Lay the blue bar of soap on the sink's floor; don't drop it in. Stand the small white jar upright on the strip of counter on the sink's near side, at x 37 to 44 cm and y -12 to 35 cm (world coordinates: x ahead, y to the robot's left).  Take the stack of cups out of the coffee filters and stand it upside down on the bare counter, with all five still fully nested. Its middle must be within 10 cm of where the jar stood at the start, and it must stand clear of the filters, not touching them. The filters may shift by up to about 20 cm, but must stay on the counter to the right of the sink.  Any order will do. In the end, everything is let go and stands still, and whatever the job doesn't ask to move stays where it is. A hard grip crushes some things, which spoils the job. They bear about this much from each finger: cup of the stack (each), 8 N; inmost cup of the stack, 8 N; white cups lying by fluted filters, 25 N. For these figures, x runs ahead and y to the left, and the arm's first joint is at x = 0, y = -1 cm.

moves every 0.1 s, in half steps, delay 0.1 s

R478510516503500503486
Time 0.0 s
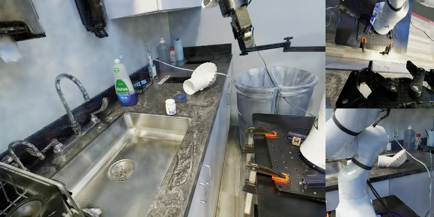C527 R562534385522592466476471407088e645452343

R455522535506500504486
R442528546508500506488
R430534554510498505500
R424534560510498505500
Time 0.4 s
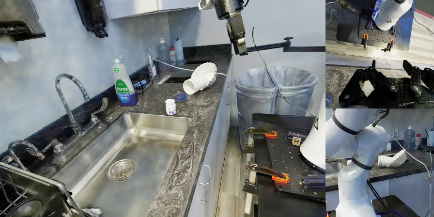C527 R557537389519593469476474407074e642451344

R424528560510496505500
R420526564510496505500
R419526566510496505500
R423526565510496505500
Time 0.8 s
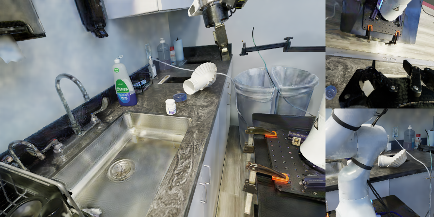C527 R548542396515595474476478405074e634448348

R421528566510496505500
R420528568510496505500
R421526566508496506500
R419528566508496506500
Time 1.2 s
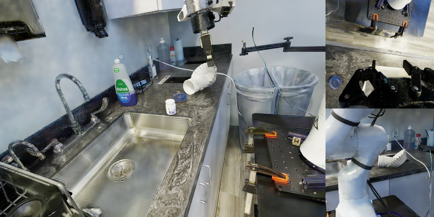C527 R538547403513597479477483404074e624446352

R417530567508496506500
R420528564508496506500
R416528563508496506500
R412530564509496507500
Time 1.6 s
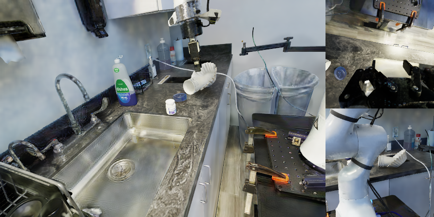C527 R528552412510598485478487403074e614445357

R415528561509496507500
R416530563509496507500
R414532564509498507500
R424526556507498508500
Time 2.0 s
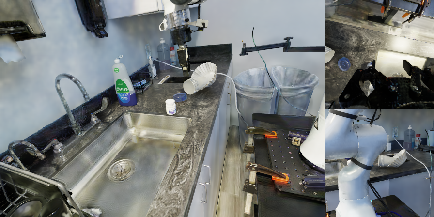C527 R518556419507599490479492403074e604446360

R423530559509498507500
R421532559511496509500
R418538562511496509500
R417544561510496509500
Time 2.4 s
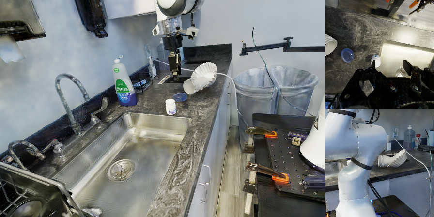C527 R508561426504600495479496402074e595448363

R423544559509496507500
R441532544506496504500
R457534534
R466534524
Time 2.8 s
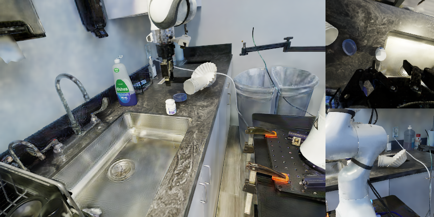C527 R500568432501600499479500402074e586451366

R473534520
R477532519
R479528518
R481522517
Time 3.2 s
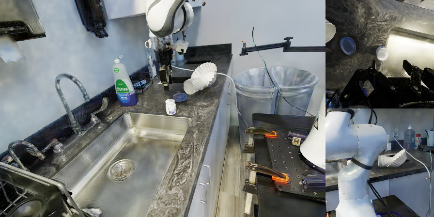C527 R498573434501600500480500402074e581454368

R480518515
R482516515
R482516515
R482514515
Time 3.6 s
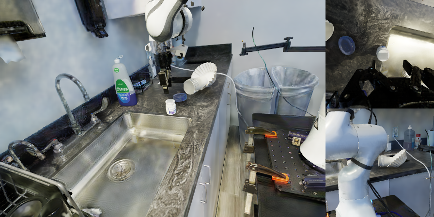C527 R497577434502600500480500402074e579455369

R484510514
R486504513
R486500513
R488496513
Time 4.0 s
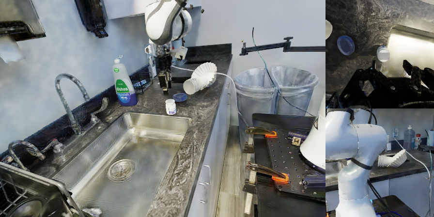C527 R497579435502600500480500402074e578456369

R488496513
R487496511
R489498512
R494500508
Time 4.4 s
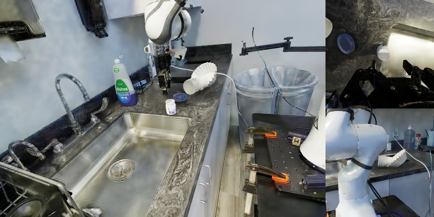C527 R496578435501600500480500402074e577456369

R498502507
hold
hold
hold
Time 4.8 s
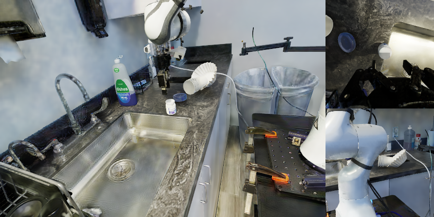C527 R495578436500600500481500402074e577456370

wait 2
R507528502
R515556506
R519568506
R520580504
R515576499
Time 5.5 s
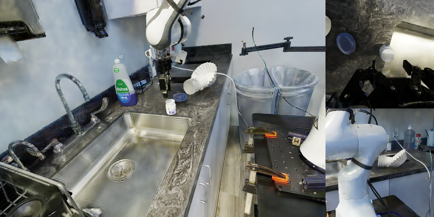C527 R496584438500600500481500402074e574458371

R509566495
R506554492
R505540490
R505530490
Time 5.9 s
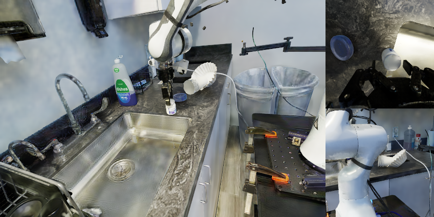C527 R497594439501600500481501402074e570461373

R505524490
R504522488
R504522488
R504524488
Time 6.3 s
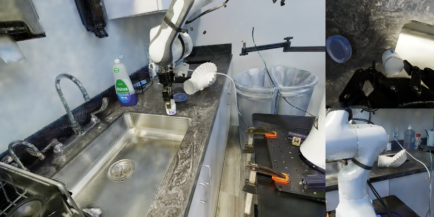C527 R497598439501600500481501402074e568463374

R504524488
R504520488
R504514488
R504508488
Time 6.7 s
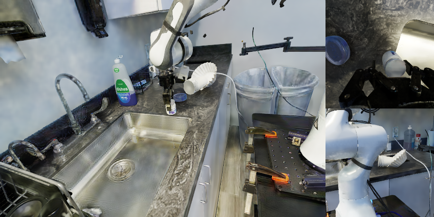C527 R497601439501600500481501402074e567464375

R504502488
R505502490
R505500490
R506498492
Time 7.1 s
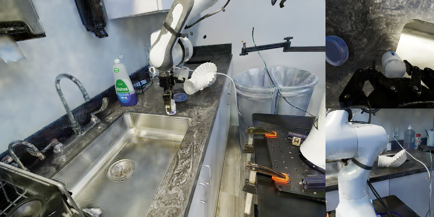C527 R497601438501600500481500402074e566465375

R504496494
R502494495
R503494497
R501494497
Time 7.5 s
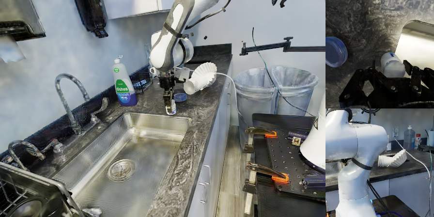C527 R498602438500600500481500402074e567464375

R501494497
hold
hold
hold
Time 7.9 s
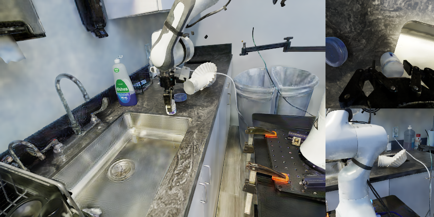C527 R498601437500600500481500402074e567464375

hold
hold
R501502502500500500460
R501502502500500500460
R501502502500500500460
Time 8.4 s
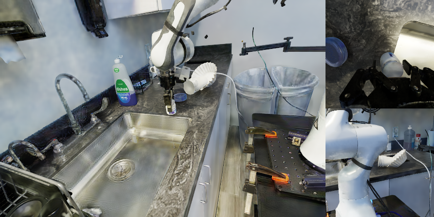C527 R498601437500600500481500402066e567464375

R501502502500500500460
R498502501500500500460
R498502501500500500460
R501466497500500500460
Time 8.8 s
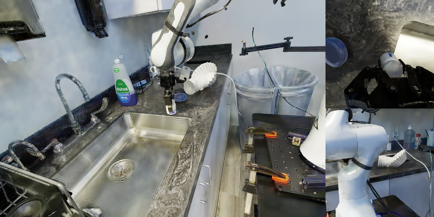C527 R498601437500600500481500402049e568463375

R504428492500500500460
R523424469
R544428443
R555448434
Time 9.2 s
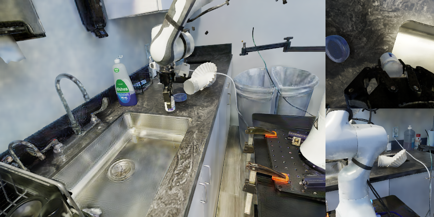C527 R497595437498600500481500402049e571461373

R565468420
R569480417500502494490
R572486414
R555488434
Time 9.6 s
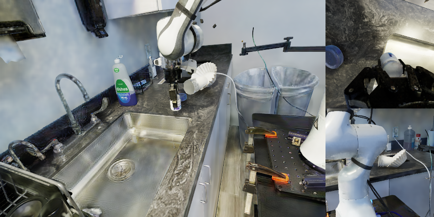C527 R505591426499600498483498401049e579455369

R555488434506504498490
R557488432506504500490
R561488426506502500490
R550488438
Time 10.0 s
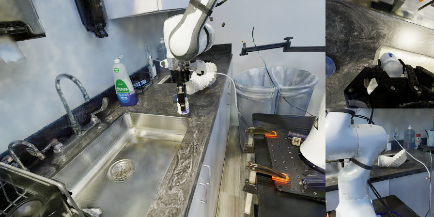C527 R513591416501600498484498401049e586451365

R552490435
R548494437
R548498437
R533498455
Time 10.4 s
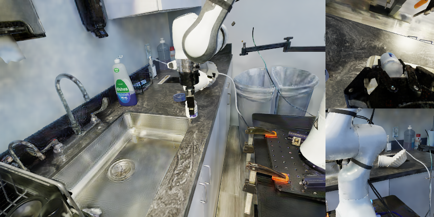C527 R520592407501600499485499401049e594448362

R521510469
R509518482
R504528488503502501490
R501530491
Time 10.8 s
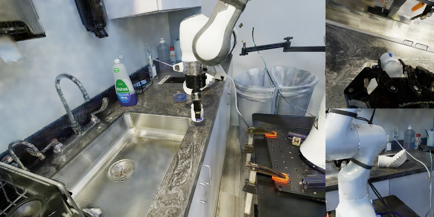C527 R524593402500600499485499401049e597447361

R495528493
R492526496
R490524497
R489526500
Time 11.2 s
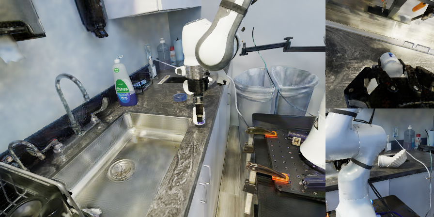C527 R525597401500600499485499401049e595448361

R489526500
R489526500
R489520500
R489514500
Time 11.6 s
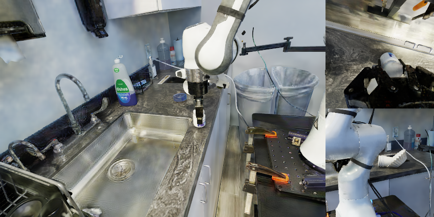C527 R525600401500600499484499401049e592449362

R489508500
R490506501
R490504501
R493502505
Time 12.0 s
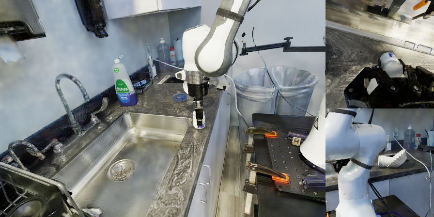C527 R525601400500600499484499401049e591449362

R494502506
R496500508
R498500507
hold
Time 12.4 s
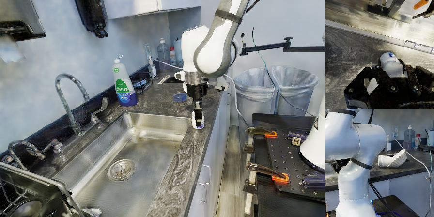C527 R524601401500600500484500401049e590449362

hold
hold
hold
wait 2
R501500497500500500531
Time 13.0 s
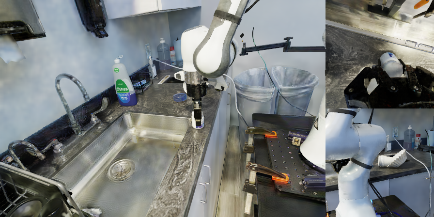C527 R524601401500600500484500401049e590449362

R501500497500500500531
R501500497500500500531
R501500497500500500522
R502460499499500496512
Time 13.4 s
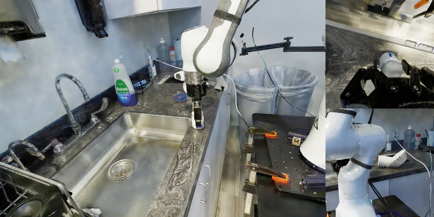C527 R524601401500600500484500401072e590449362

R504422499500500494500
R501382504499500492500
R501352510499500492500
R499372534500502494500
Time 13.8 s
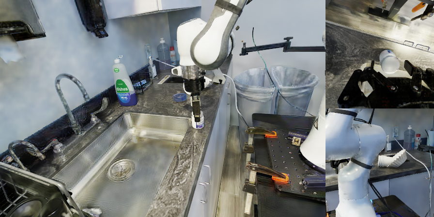C527 R523593402503600499486499401080e595448361

R498404560502502493500
R500444566504504492500
R498476579502502489500
R494492591502500489500
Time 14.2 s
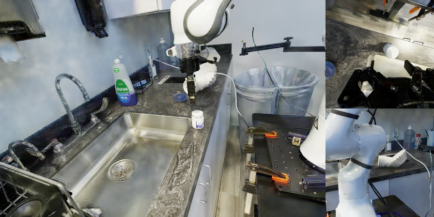C527 R521578407503600498485499401080e603446360

R488500606502498487500
R492504585500498489500
R488506587500498489500
R484504588499498490500
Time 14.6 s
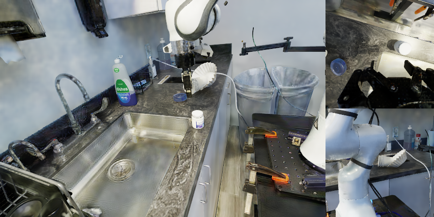C527 R519577419507600499485500401080e598448362

R481502598499498490500
R485502579497500491500
R485502584497500491500
R483504586497500491500
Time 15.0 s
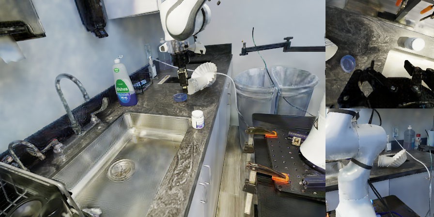C527 R517577431509600499486501401080e590450366

R481502598497500491500
R485502579497500492500
R485504584497500492500
R482504587497500491500
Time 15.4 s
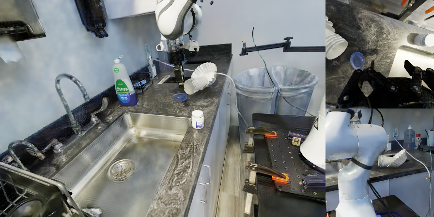C527 R514577443512599499486501401080e582454370

R479502598497500491500
R483502580497500492500
R483504584497500492500
R484506582497500491500
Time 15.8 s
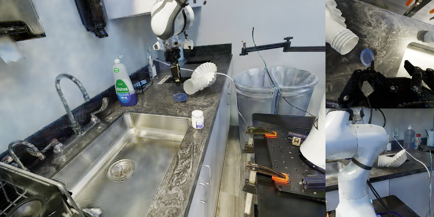C527 R512576453514599499487501401080e576458374

R483504584497500491500
R487504572497500492500
R488512563496500495500
R491518554496500495500
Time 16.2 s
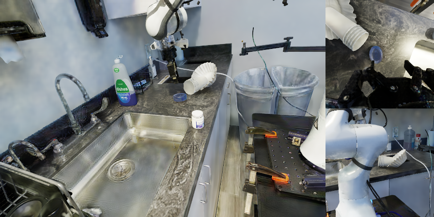C527 R509577462517598499487501401080e570464379

R495520546496502495500
R495520540496502495500
R497518535
R498516530
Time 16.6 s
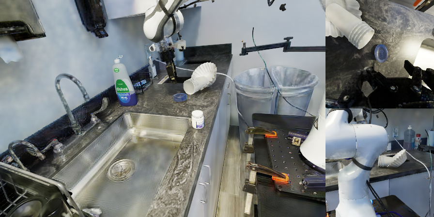C527 R508579467519598499488501401080e566468382

R499514528
R499512528
R500512525497502497500
R501508521
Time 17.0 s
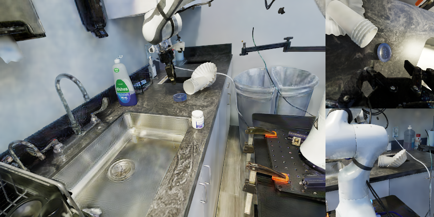C527 R507581470520598499488501401080e564471384

R501506516
R502504512
R505502509
R505502509
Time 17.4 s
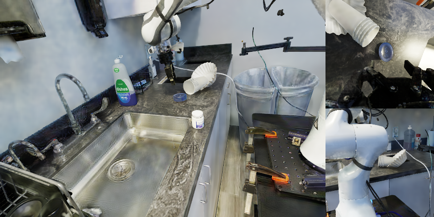C527 R507582472520598499488502401080e563472385

R507500508
R505502509
R502502506
hold
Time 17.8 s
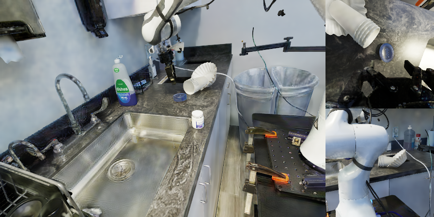C527 R507581473521598498487500401080e563473386

hold
hold
hold
hold
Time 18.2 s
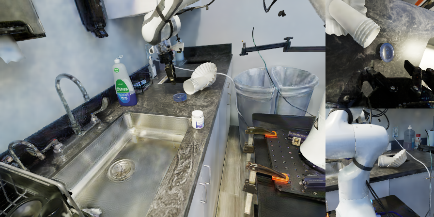C527 R507582473521598497487500401080e563473387

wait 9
R511528496501490508500
R519556493501478516500
R521562493503478520500
R523568488500484519500
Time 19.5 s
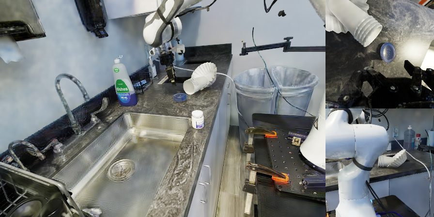C527 R508586473519598499492500400080e564473387

R517560483499490515500
R511552483500492513500
R506544485500494511500
R502534489501496510500
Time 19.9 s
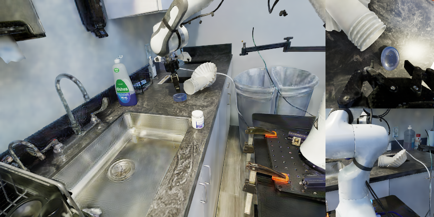C527 R511595473515599499498500400080e564473388

R499530492501496508500
R499530496501498508500
R499530496500498506500
R497530499500498506500
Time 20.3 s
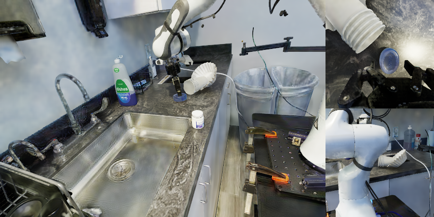C527 R512599472514599499499499400080e564474388

R497530499502498506500
R497530499503500508500
R496526499503500508500
R497520499500500506500
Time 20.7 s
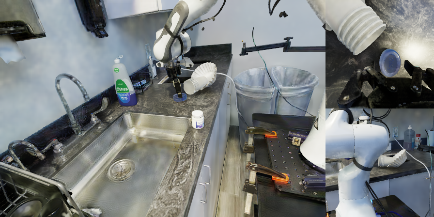C527 R512602471514599499499500400080e564475389

R496514499500500506500
R496510499500500506500
R494508500500500506500
R494508500500498506500
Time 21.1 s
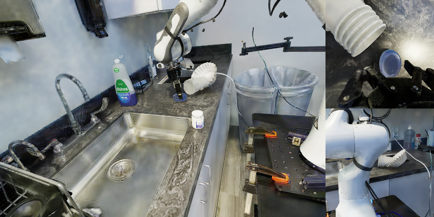C527 R512603471513599499499499400080e563475389

R496508501
R500506500
R502504499
hold
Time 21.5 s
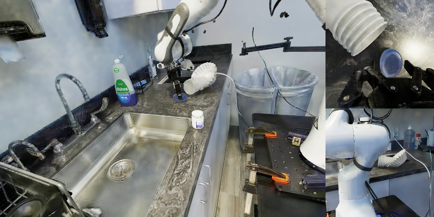C527 R512604472511599499500499400080e564475390

hold
hold
hold
hold
R499498498500500500460
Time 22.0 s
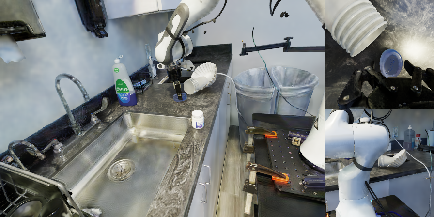C527 R512604472511599499500499400080e564475390

R499496498500500500460
R499498498500500500460
R499498498500500500460
R499498498500500500460
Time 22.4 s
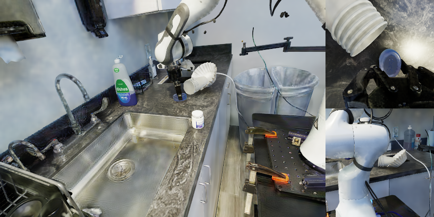C527 R512604472511599499500499400056e564475390

R500498500500500500460
R498464494500500500460
R494430489
R481426462500510500490
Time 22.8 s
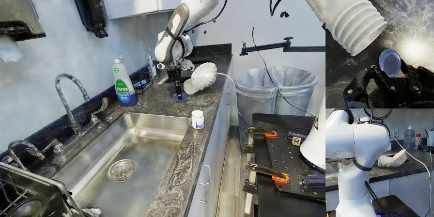C527 R511603472510599500500500400056e564475389

R471432434499520498490
R475452428499524496490
R473474416500528494490
R474488414500530494490
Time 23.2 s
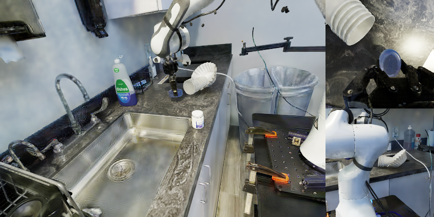C527 R505595465508600499494500400056e566470385

R473494410500534494490
R485494433500526494490
R481492434501528496490
R478492431501530496490
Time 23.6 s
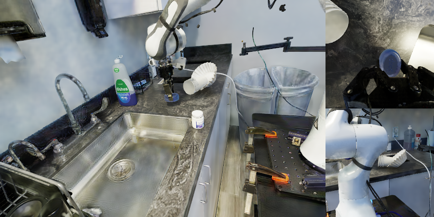C527 R500595454509600498483499402056e565468380

R471492421501534496490
R478490438501526496490
R477490434501526496490
R474490431501530497490
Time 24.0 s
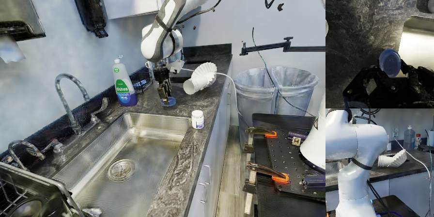C527 R495595444509600496472499404056e564467377

R471492421501534497490
R479492440501526497490
R475492435501526497490
R473492433501530497490
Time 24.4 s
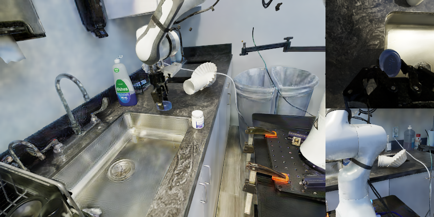C527 R490595433509599495461499408056e563466373

R465494423501534497490
R475494439501526497490
R471496436501526497490
R470498432501530497490
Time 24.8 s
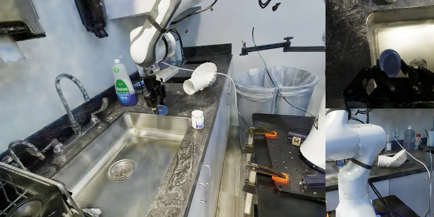C527 R484596424508599494451499413056e562466369

R466500427501534497490
R462514422503538497490
R460530423503540497490
R470532443504534499490
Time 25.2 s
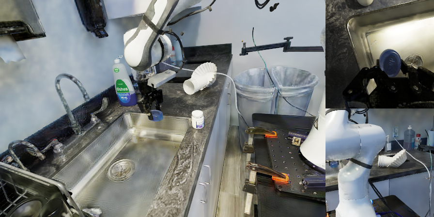C527 R479596413508599492439498421056e560466366

R475556460503536497490
R481574471503538497490
R485572482503534497490
R488584489503532497490
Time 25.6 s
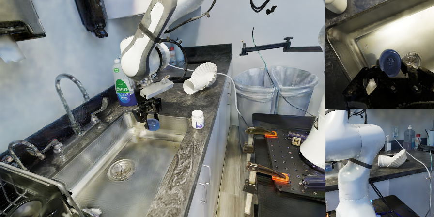C527 R476603405506599491427498431056e557469364

R490590495503532497490
R489596500503534497490
R490604501503534497490
R489608504503536497490
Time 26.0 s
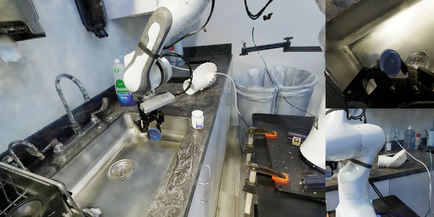C527 R476615403505599490419499442056e552474364

R485604505503534497490
R483580506502526499490
R479570507502522499490
R479558507502520499490
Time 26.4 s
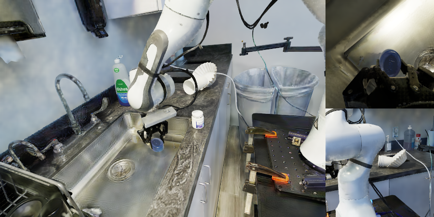C527 R477628403505599490412500453056e546482364

R480552509499520498490
R482548508499518498490
R482544508500516500490
R484536508500514500490
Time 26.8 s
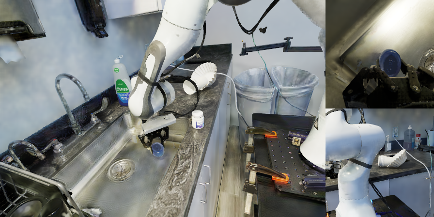C527 R476634403504599490409500459056e544486365

R483532506500510500490
R485530505499508498490
R484530503500508500490
R485530505500508500490
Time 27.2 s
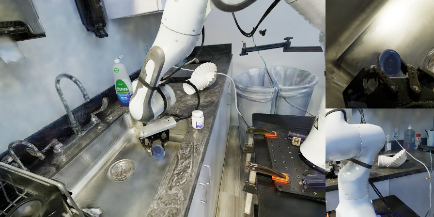C527 R476638403504599490408500461056e542488366

R485528505502506499490
R485524505501506497490
R485518505
R485514505
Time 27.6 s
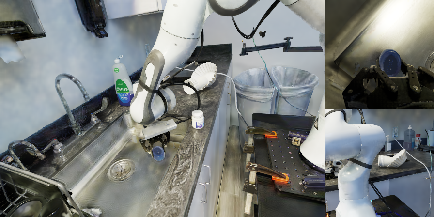C527 R476640403504599490408500461056e542490366

R486512503
R486510503
R489510504
R491510503
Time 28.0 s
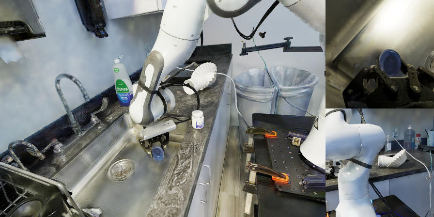C527 R475641404503599490407500463056e541491366

R496508501
R500506500
R504506499
R506506500
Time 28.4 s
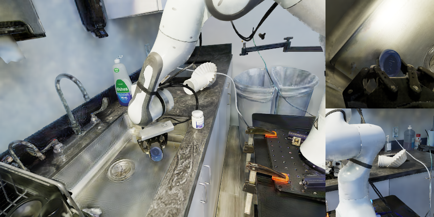C527 R474641404503600491407500464056e541492366

R506506500
R506506500
R506504500
R506504500
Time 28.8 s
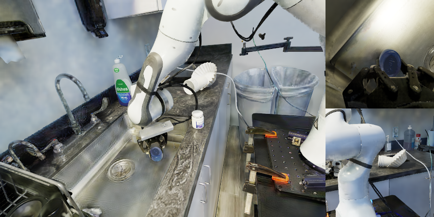C527 R473641404504599490407500464056e540492366

R506506500500500500533
R506506500500500500533
R506506500500500500533
R503500501500500500525
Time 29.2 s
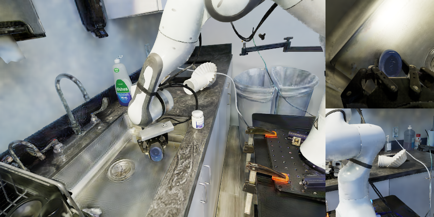C527 R474642404505599490407501464069e540493366

R496454501501500502515
R492408503499500503506
R505366513503512503500
R523336524504524501500
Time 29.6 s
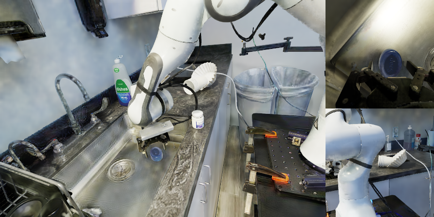C527 R473640405504599491407500464088e541491366

R541322528506534500500
R546364510504526499500
R553368505504528499500
R558372507504532499500
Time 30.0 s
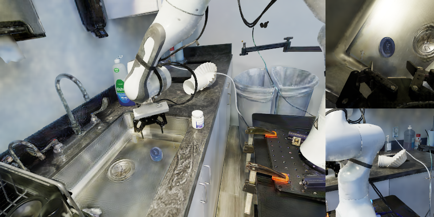C527 R473619412501600493403500477088e548479364

R561360517506538498500
R565354524506540500500
R569356529506542500500
R576370535503542501500
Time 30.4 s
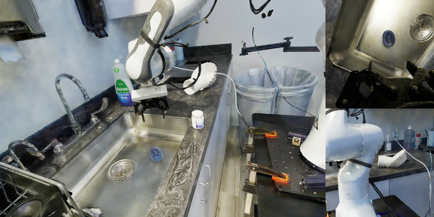C527 R478601418501600498400501495088e556469362

R582386541499540503500
R583412543491536503500
R581432544484530503500
R569450535482524504500
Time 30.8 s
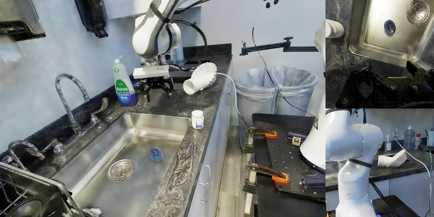C527 R487585429500600499401500515088e566461362

R564462539479522505500
R559470541477522508500
R556472546478520510500
R553474554478518510500
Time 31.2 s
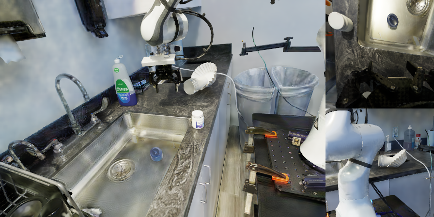C527 R498581440499600491405501530088e571459367

R552476558478516510500
R551478561478516510500
R534486543484510510500
R531490546484510510500
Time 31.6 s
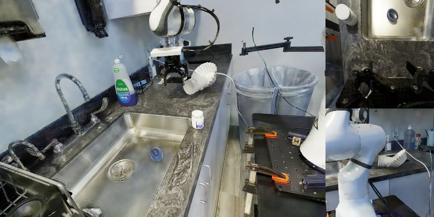C527 R506578449495599484408502539088e572459372

R530494551484510508500
R536492562484512508500
R528494551486508507500
R530494555486510509500
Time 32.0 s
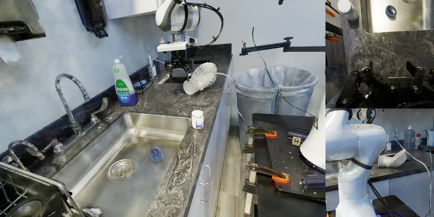C527 R513577457492597478411503546088e573461377

R530492557484512510500
R536490566484514510500
R527492554486510509500
R529492560486510509500
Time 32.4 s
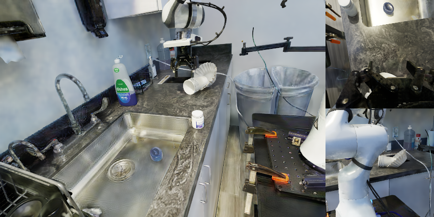C527 R520576466488596473415505553088e572464383

R530490562486510509500
R535490570484512510500
R524490557489508510500
R526494563487510511500
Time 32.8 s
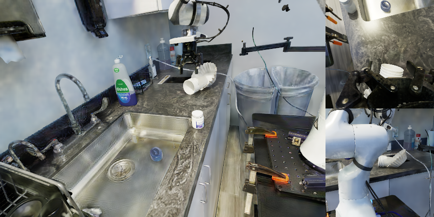C527 R527575475485594468420507559088e572468390

R527496565487512511500
R529496570484514510500
R536502579486514509500
R534506579486512509500
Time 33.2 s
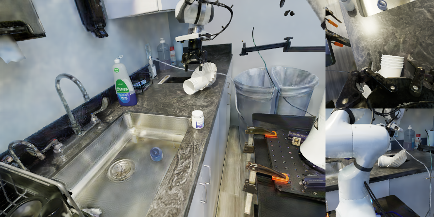C527 R534575484480591464425509565088e574474398

R526510576489512510500
R511508557493508509500
R504506547494506506500
R497504539494506506500
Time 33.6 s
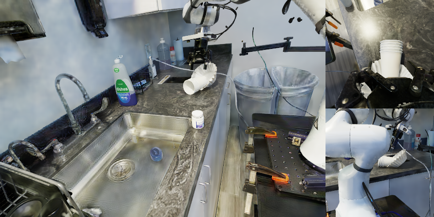C527 R542578494476589461428511569088e576482407

R495500535494506506500
R495498534494506506500
R495496529496506508500
R494496525496504508500
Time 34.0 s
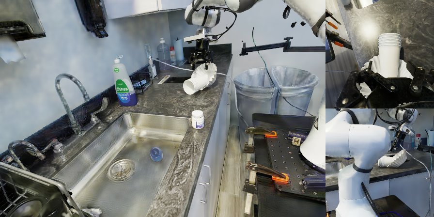C527 R544580498475588459430513570088e578487412

R491494522496504508500
R491492522496504508500
R491492522498504507500
R489492518498504507500
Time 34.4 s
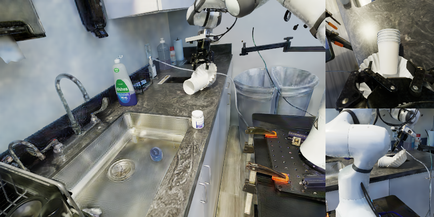C527 R546581501474587458431514571088e580491415

R486490513498504507500
R482488508498502507500
R481486507500502506500
R480486505500502506500
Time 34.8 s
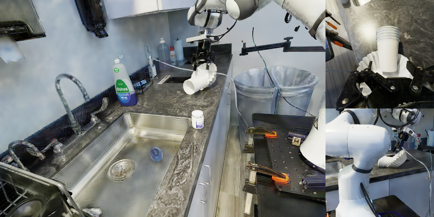C527 R547581502473587458431514571088e581493416

R480486505500502506500
R486488503
R492492503
R496496501
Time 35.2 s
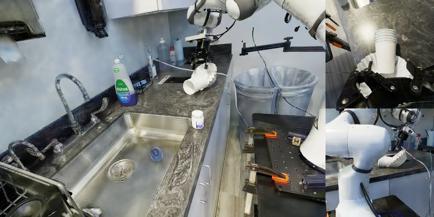C527 R545580503471586458432512572088e581493416

hold
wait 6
R494522487
R487544475500498500500
R481562464
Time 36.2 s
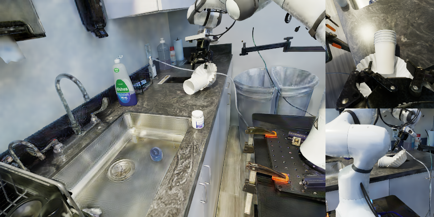C527 R544580502471586457432512572088e581493416

R480574460
R485558469
R488550470
R491542475506496500500
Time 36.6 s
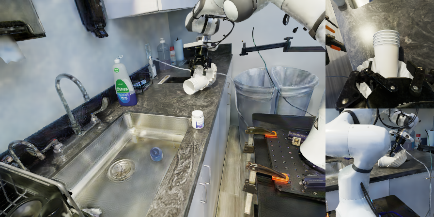C527 R541589498471585456432515572088e578494416

R495534479507496502500
R495532479505496502500
R495530480505496502500
R496528482505496502500
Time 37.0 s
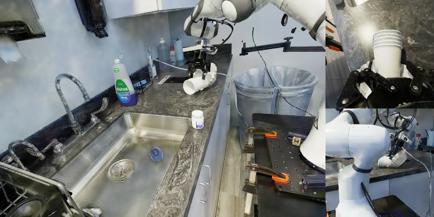C527 R539593496472585455432515572088e576494415

R500524487507496502500
R500522487507496502500
R500522487507496502500
R497524486507496502500
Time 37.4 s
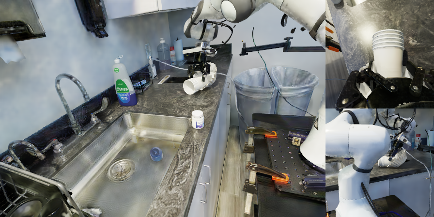C527 R539596495471585455432515572088e576494415

R497526484507496502500
R499522485507496502500
R500518489507496502500
R503512490507496502500
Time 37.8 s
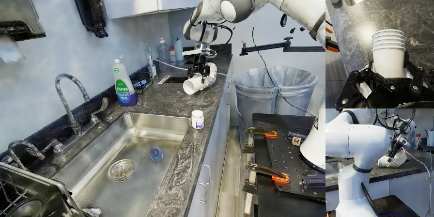C527 R538598494471585455432515572088e575494414

R504510492507496502500
R504510492507496502500
R504508492507496502500
R505506490
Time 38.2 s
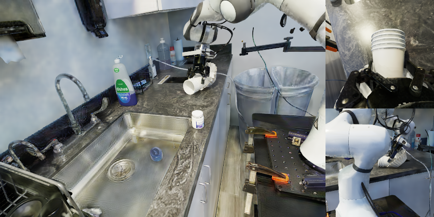C527 R537599494471585456432514572088e575494414

R507502489
R507496491
R508494493
R505494496
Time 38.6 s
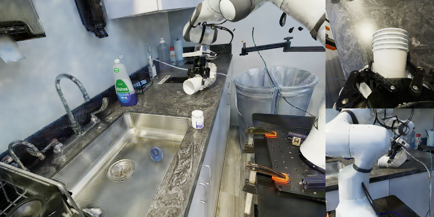C527 R538600493471586458431512571088e574493413

hold
hold
R498504501
R499504503
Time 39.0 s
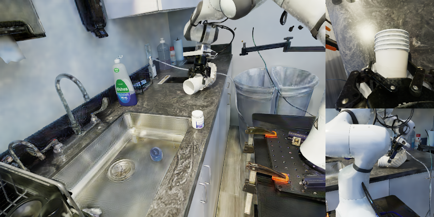C527 R538599492471586458431512571088e574492412

R499504503
R499504503
R499504504
R499504504
R499504504
R499504503
R499504503
R499504503
R499504503
R499502503
hold
R499500504
R499498504
R499498503
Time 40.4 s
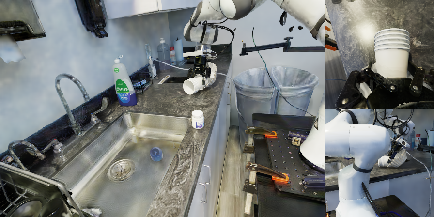C527 R538599492471586458431512571088e574492412

hold
hold
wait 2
R502500499499500498492
R502500499499500498492
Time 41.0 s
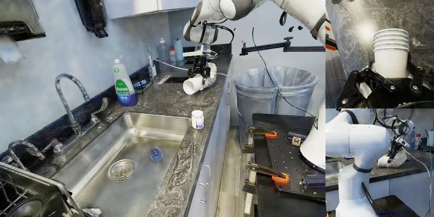C527 R538599493471586458431512571088e574492412

R502500499499500498494
hold
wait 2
R502500499499500498506
R502498499500500500506
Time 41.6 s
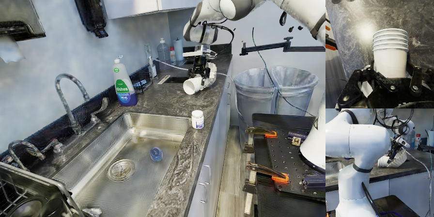C527 R538599493471586458431512571081e574492412

hold
hold
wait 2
R501498497498500501493
R501500497498500501493
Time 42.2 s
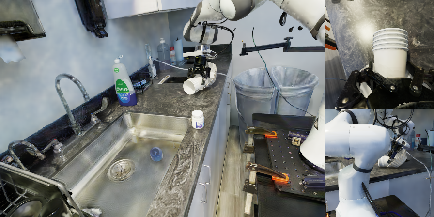C527 R538599493471586458431512571086e574493412

R501500497498500501495
hold
hold
hold
hold
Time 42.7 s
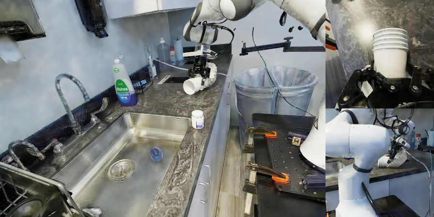C527 R538599493471586458431512571080e574493412

hold
hold
hold
R498500501500500500506
R498500501500500500506
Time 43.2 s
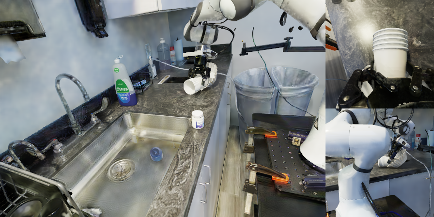C527 R538599492471586457431512571081e574493413

hold
hold
hold
hold
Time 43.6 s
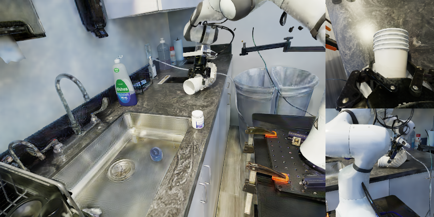C527 R538599492471586457431512571086e574493413

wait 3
R500500500500500500494
R500500500500500500494
R500500500500500500495
hold
hold
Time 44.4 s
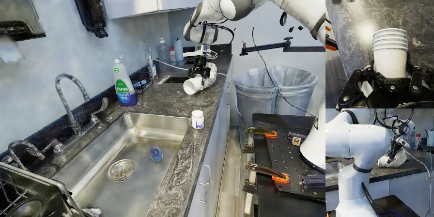C527 R538599492471586457431512571080e574493413

hold
R499484498506500494500
R499470496512500487500
R493456492524500477500
R487446486534500469500
R481442469541500465500
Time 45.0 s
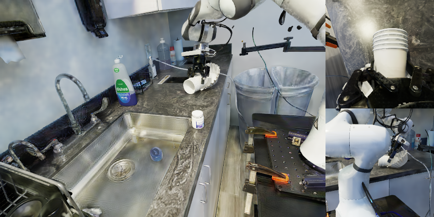C527 R538597494478589461431514571080e572490410

R478444450542500462500
R478448438542502462500
R482454430541502465500
R482460424541502465500
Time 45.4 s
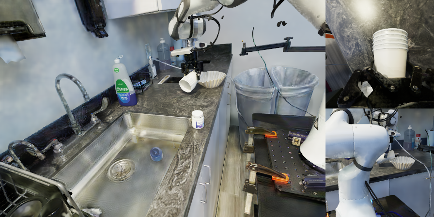C527 R532590491498598480433513573080e564481396

R481466422541500467500
R478470419541500467500
R476474417539500467500
R476478417539500467500
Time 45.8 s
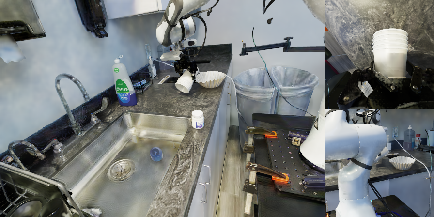C527 R526585483519598501435512575080e557475379

R474482420539498467500
R473488423541498467500
R471494430541498465500
R471500436543498464500
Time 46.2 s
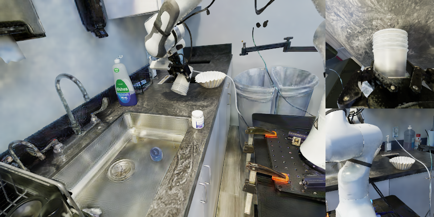C527 R519582471536591519437509577080e552475363

R471504442544498461500
R478506448540498463500
R480502454538498463500
R482498466534498465500
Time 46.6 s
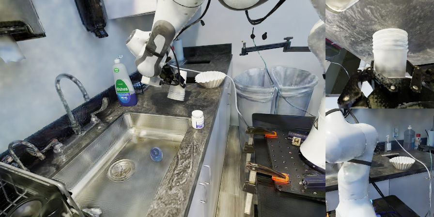C527 R512584461551578536438505578080e544482350

R483496474533500467500
R485494480530500471500
R485494482529500473500
R487494486525498474500
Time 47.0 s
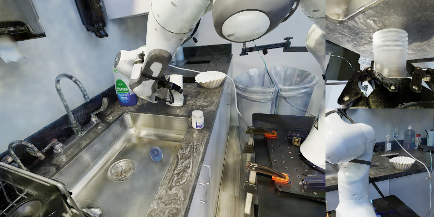C527 R508586455562563547438502578080e539493341

R489492487524498477500
R490494489520498478500
R492494490519500481500
R494498494512500485500
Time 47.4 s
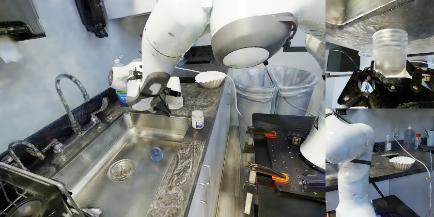C527 R506588453568550554438500578080e536502337

R497502497507500491500
R499500498
R501502497
R503504497
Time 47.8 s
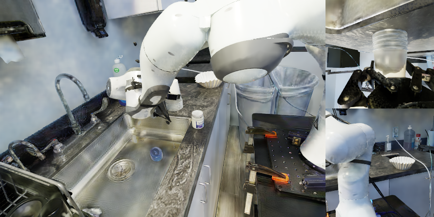C527 R505589452570544557438499578080e534508336

R503506497
R503506497
R503506497
R503506497
R505506496
R505506496
R505504496
R505504496
R505504496
R505504496
R503504497
R503504497496500501508
R503504497496500501508
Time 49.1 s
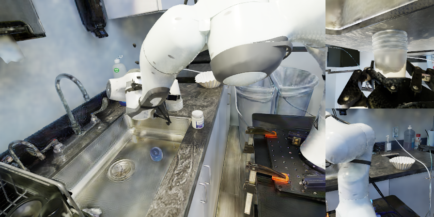C527 R505590452570543557438499578081e534509336

R503504497496500501507
R503496501
R492482496
R484472491
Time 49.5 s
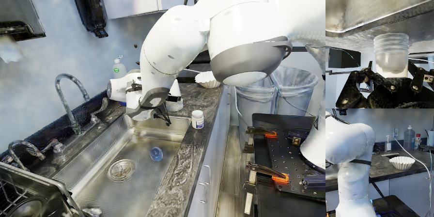C527 R506591452570544555439499579088e534509337

R472456480
R460442471
R450424460
R444412454
R441406451
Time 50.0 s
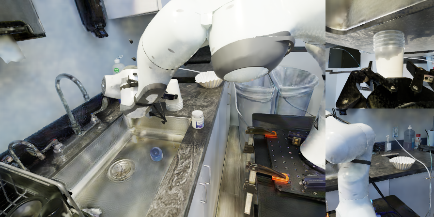C527 R500585447570546555438499579088e535506336

R441404453
R457426468
R475448483502498495500
R490466495504498494500
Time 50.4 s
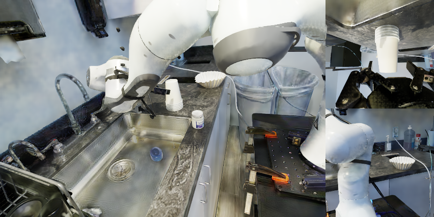C527 R493577442569547555438499579088e535504335

R496476501504498492500
R498478501504498492500
R496478501504498494500
R496482501504498494500
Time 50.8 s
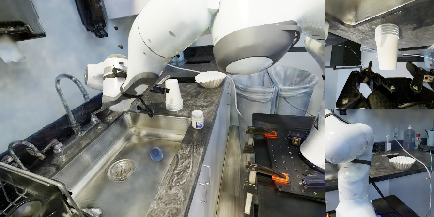C527 R493575441570546555438500579088e536503335

R496486501
R496492501
hold
hold
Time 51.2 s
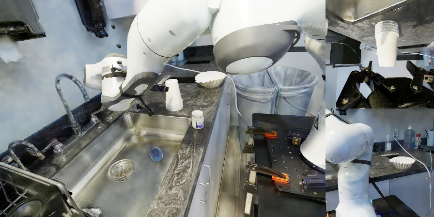C527 R493573441570545556438500578088e536503335

hold
hold
hold
hold
hold
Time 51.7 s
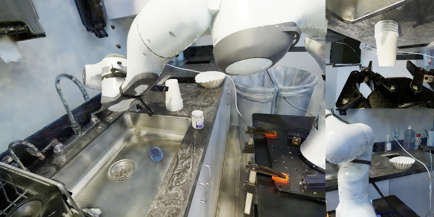C527 R492573441570544556438500578088e535504335

hold
hold
hold
hold
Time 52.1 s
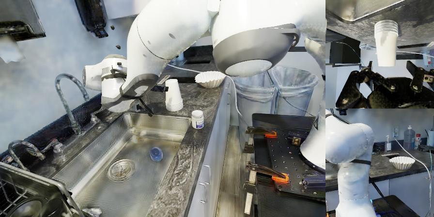C527 R492573442570544556438500578088e535504335

hold
hold
hold
hold
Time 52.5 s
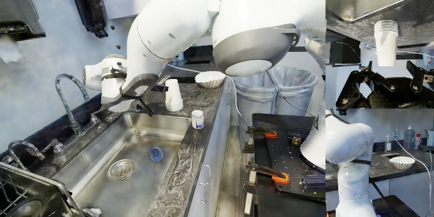C527 R492573442570544556437500578088e535504335

hold
hold
hold
hold
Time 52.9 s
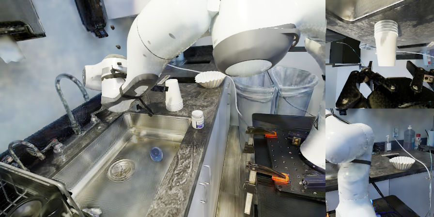C527 R492573442570544556437500578088e535504335

hold
hold
hold
hold
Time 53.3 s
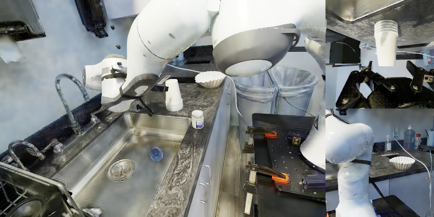C527 R492573442570544556437500578088e535504335

done
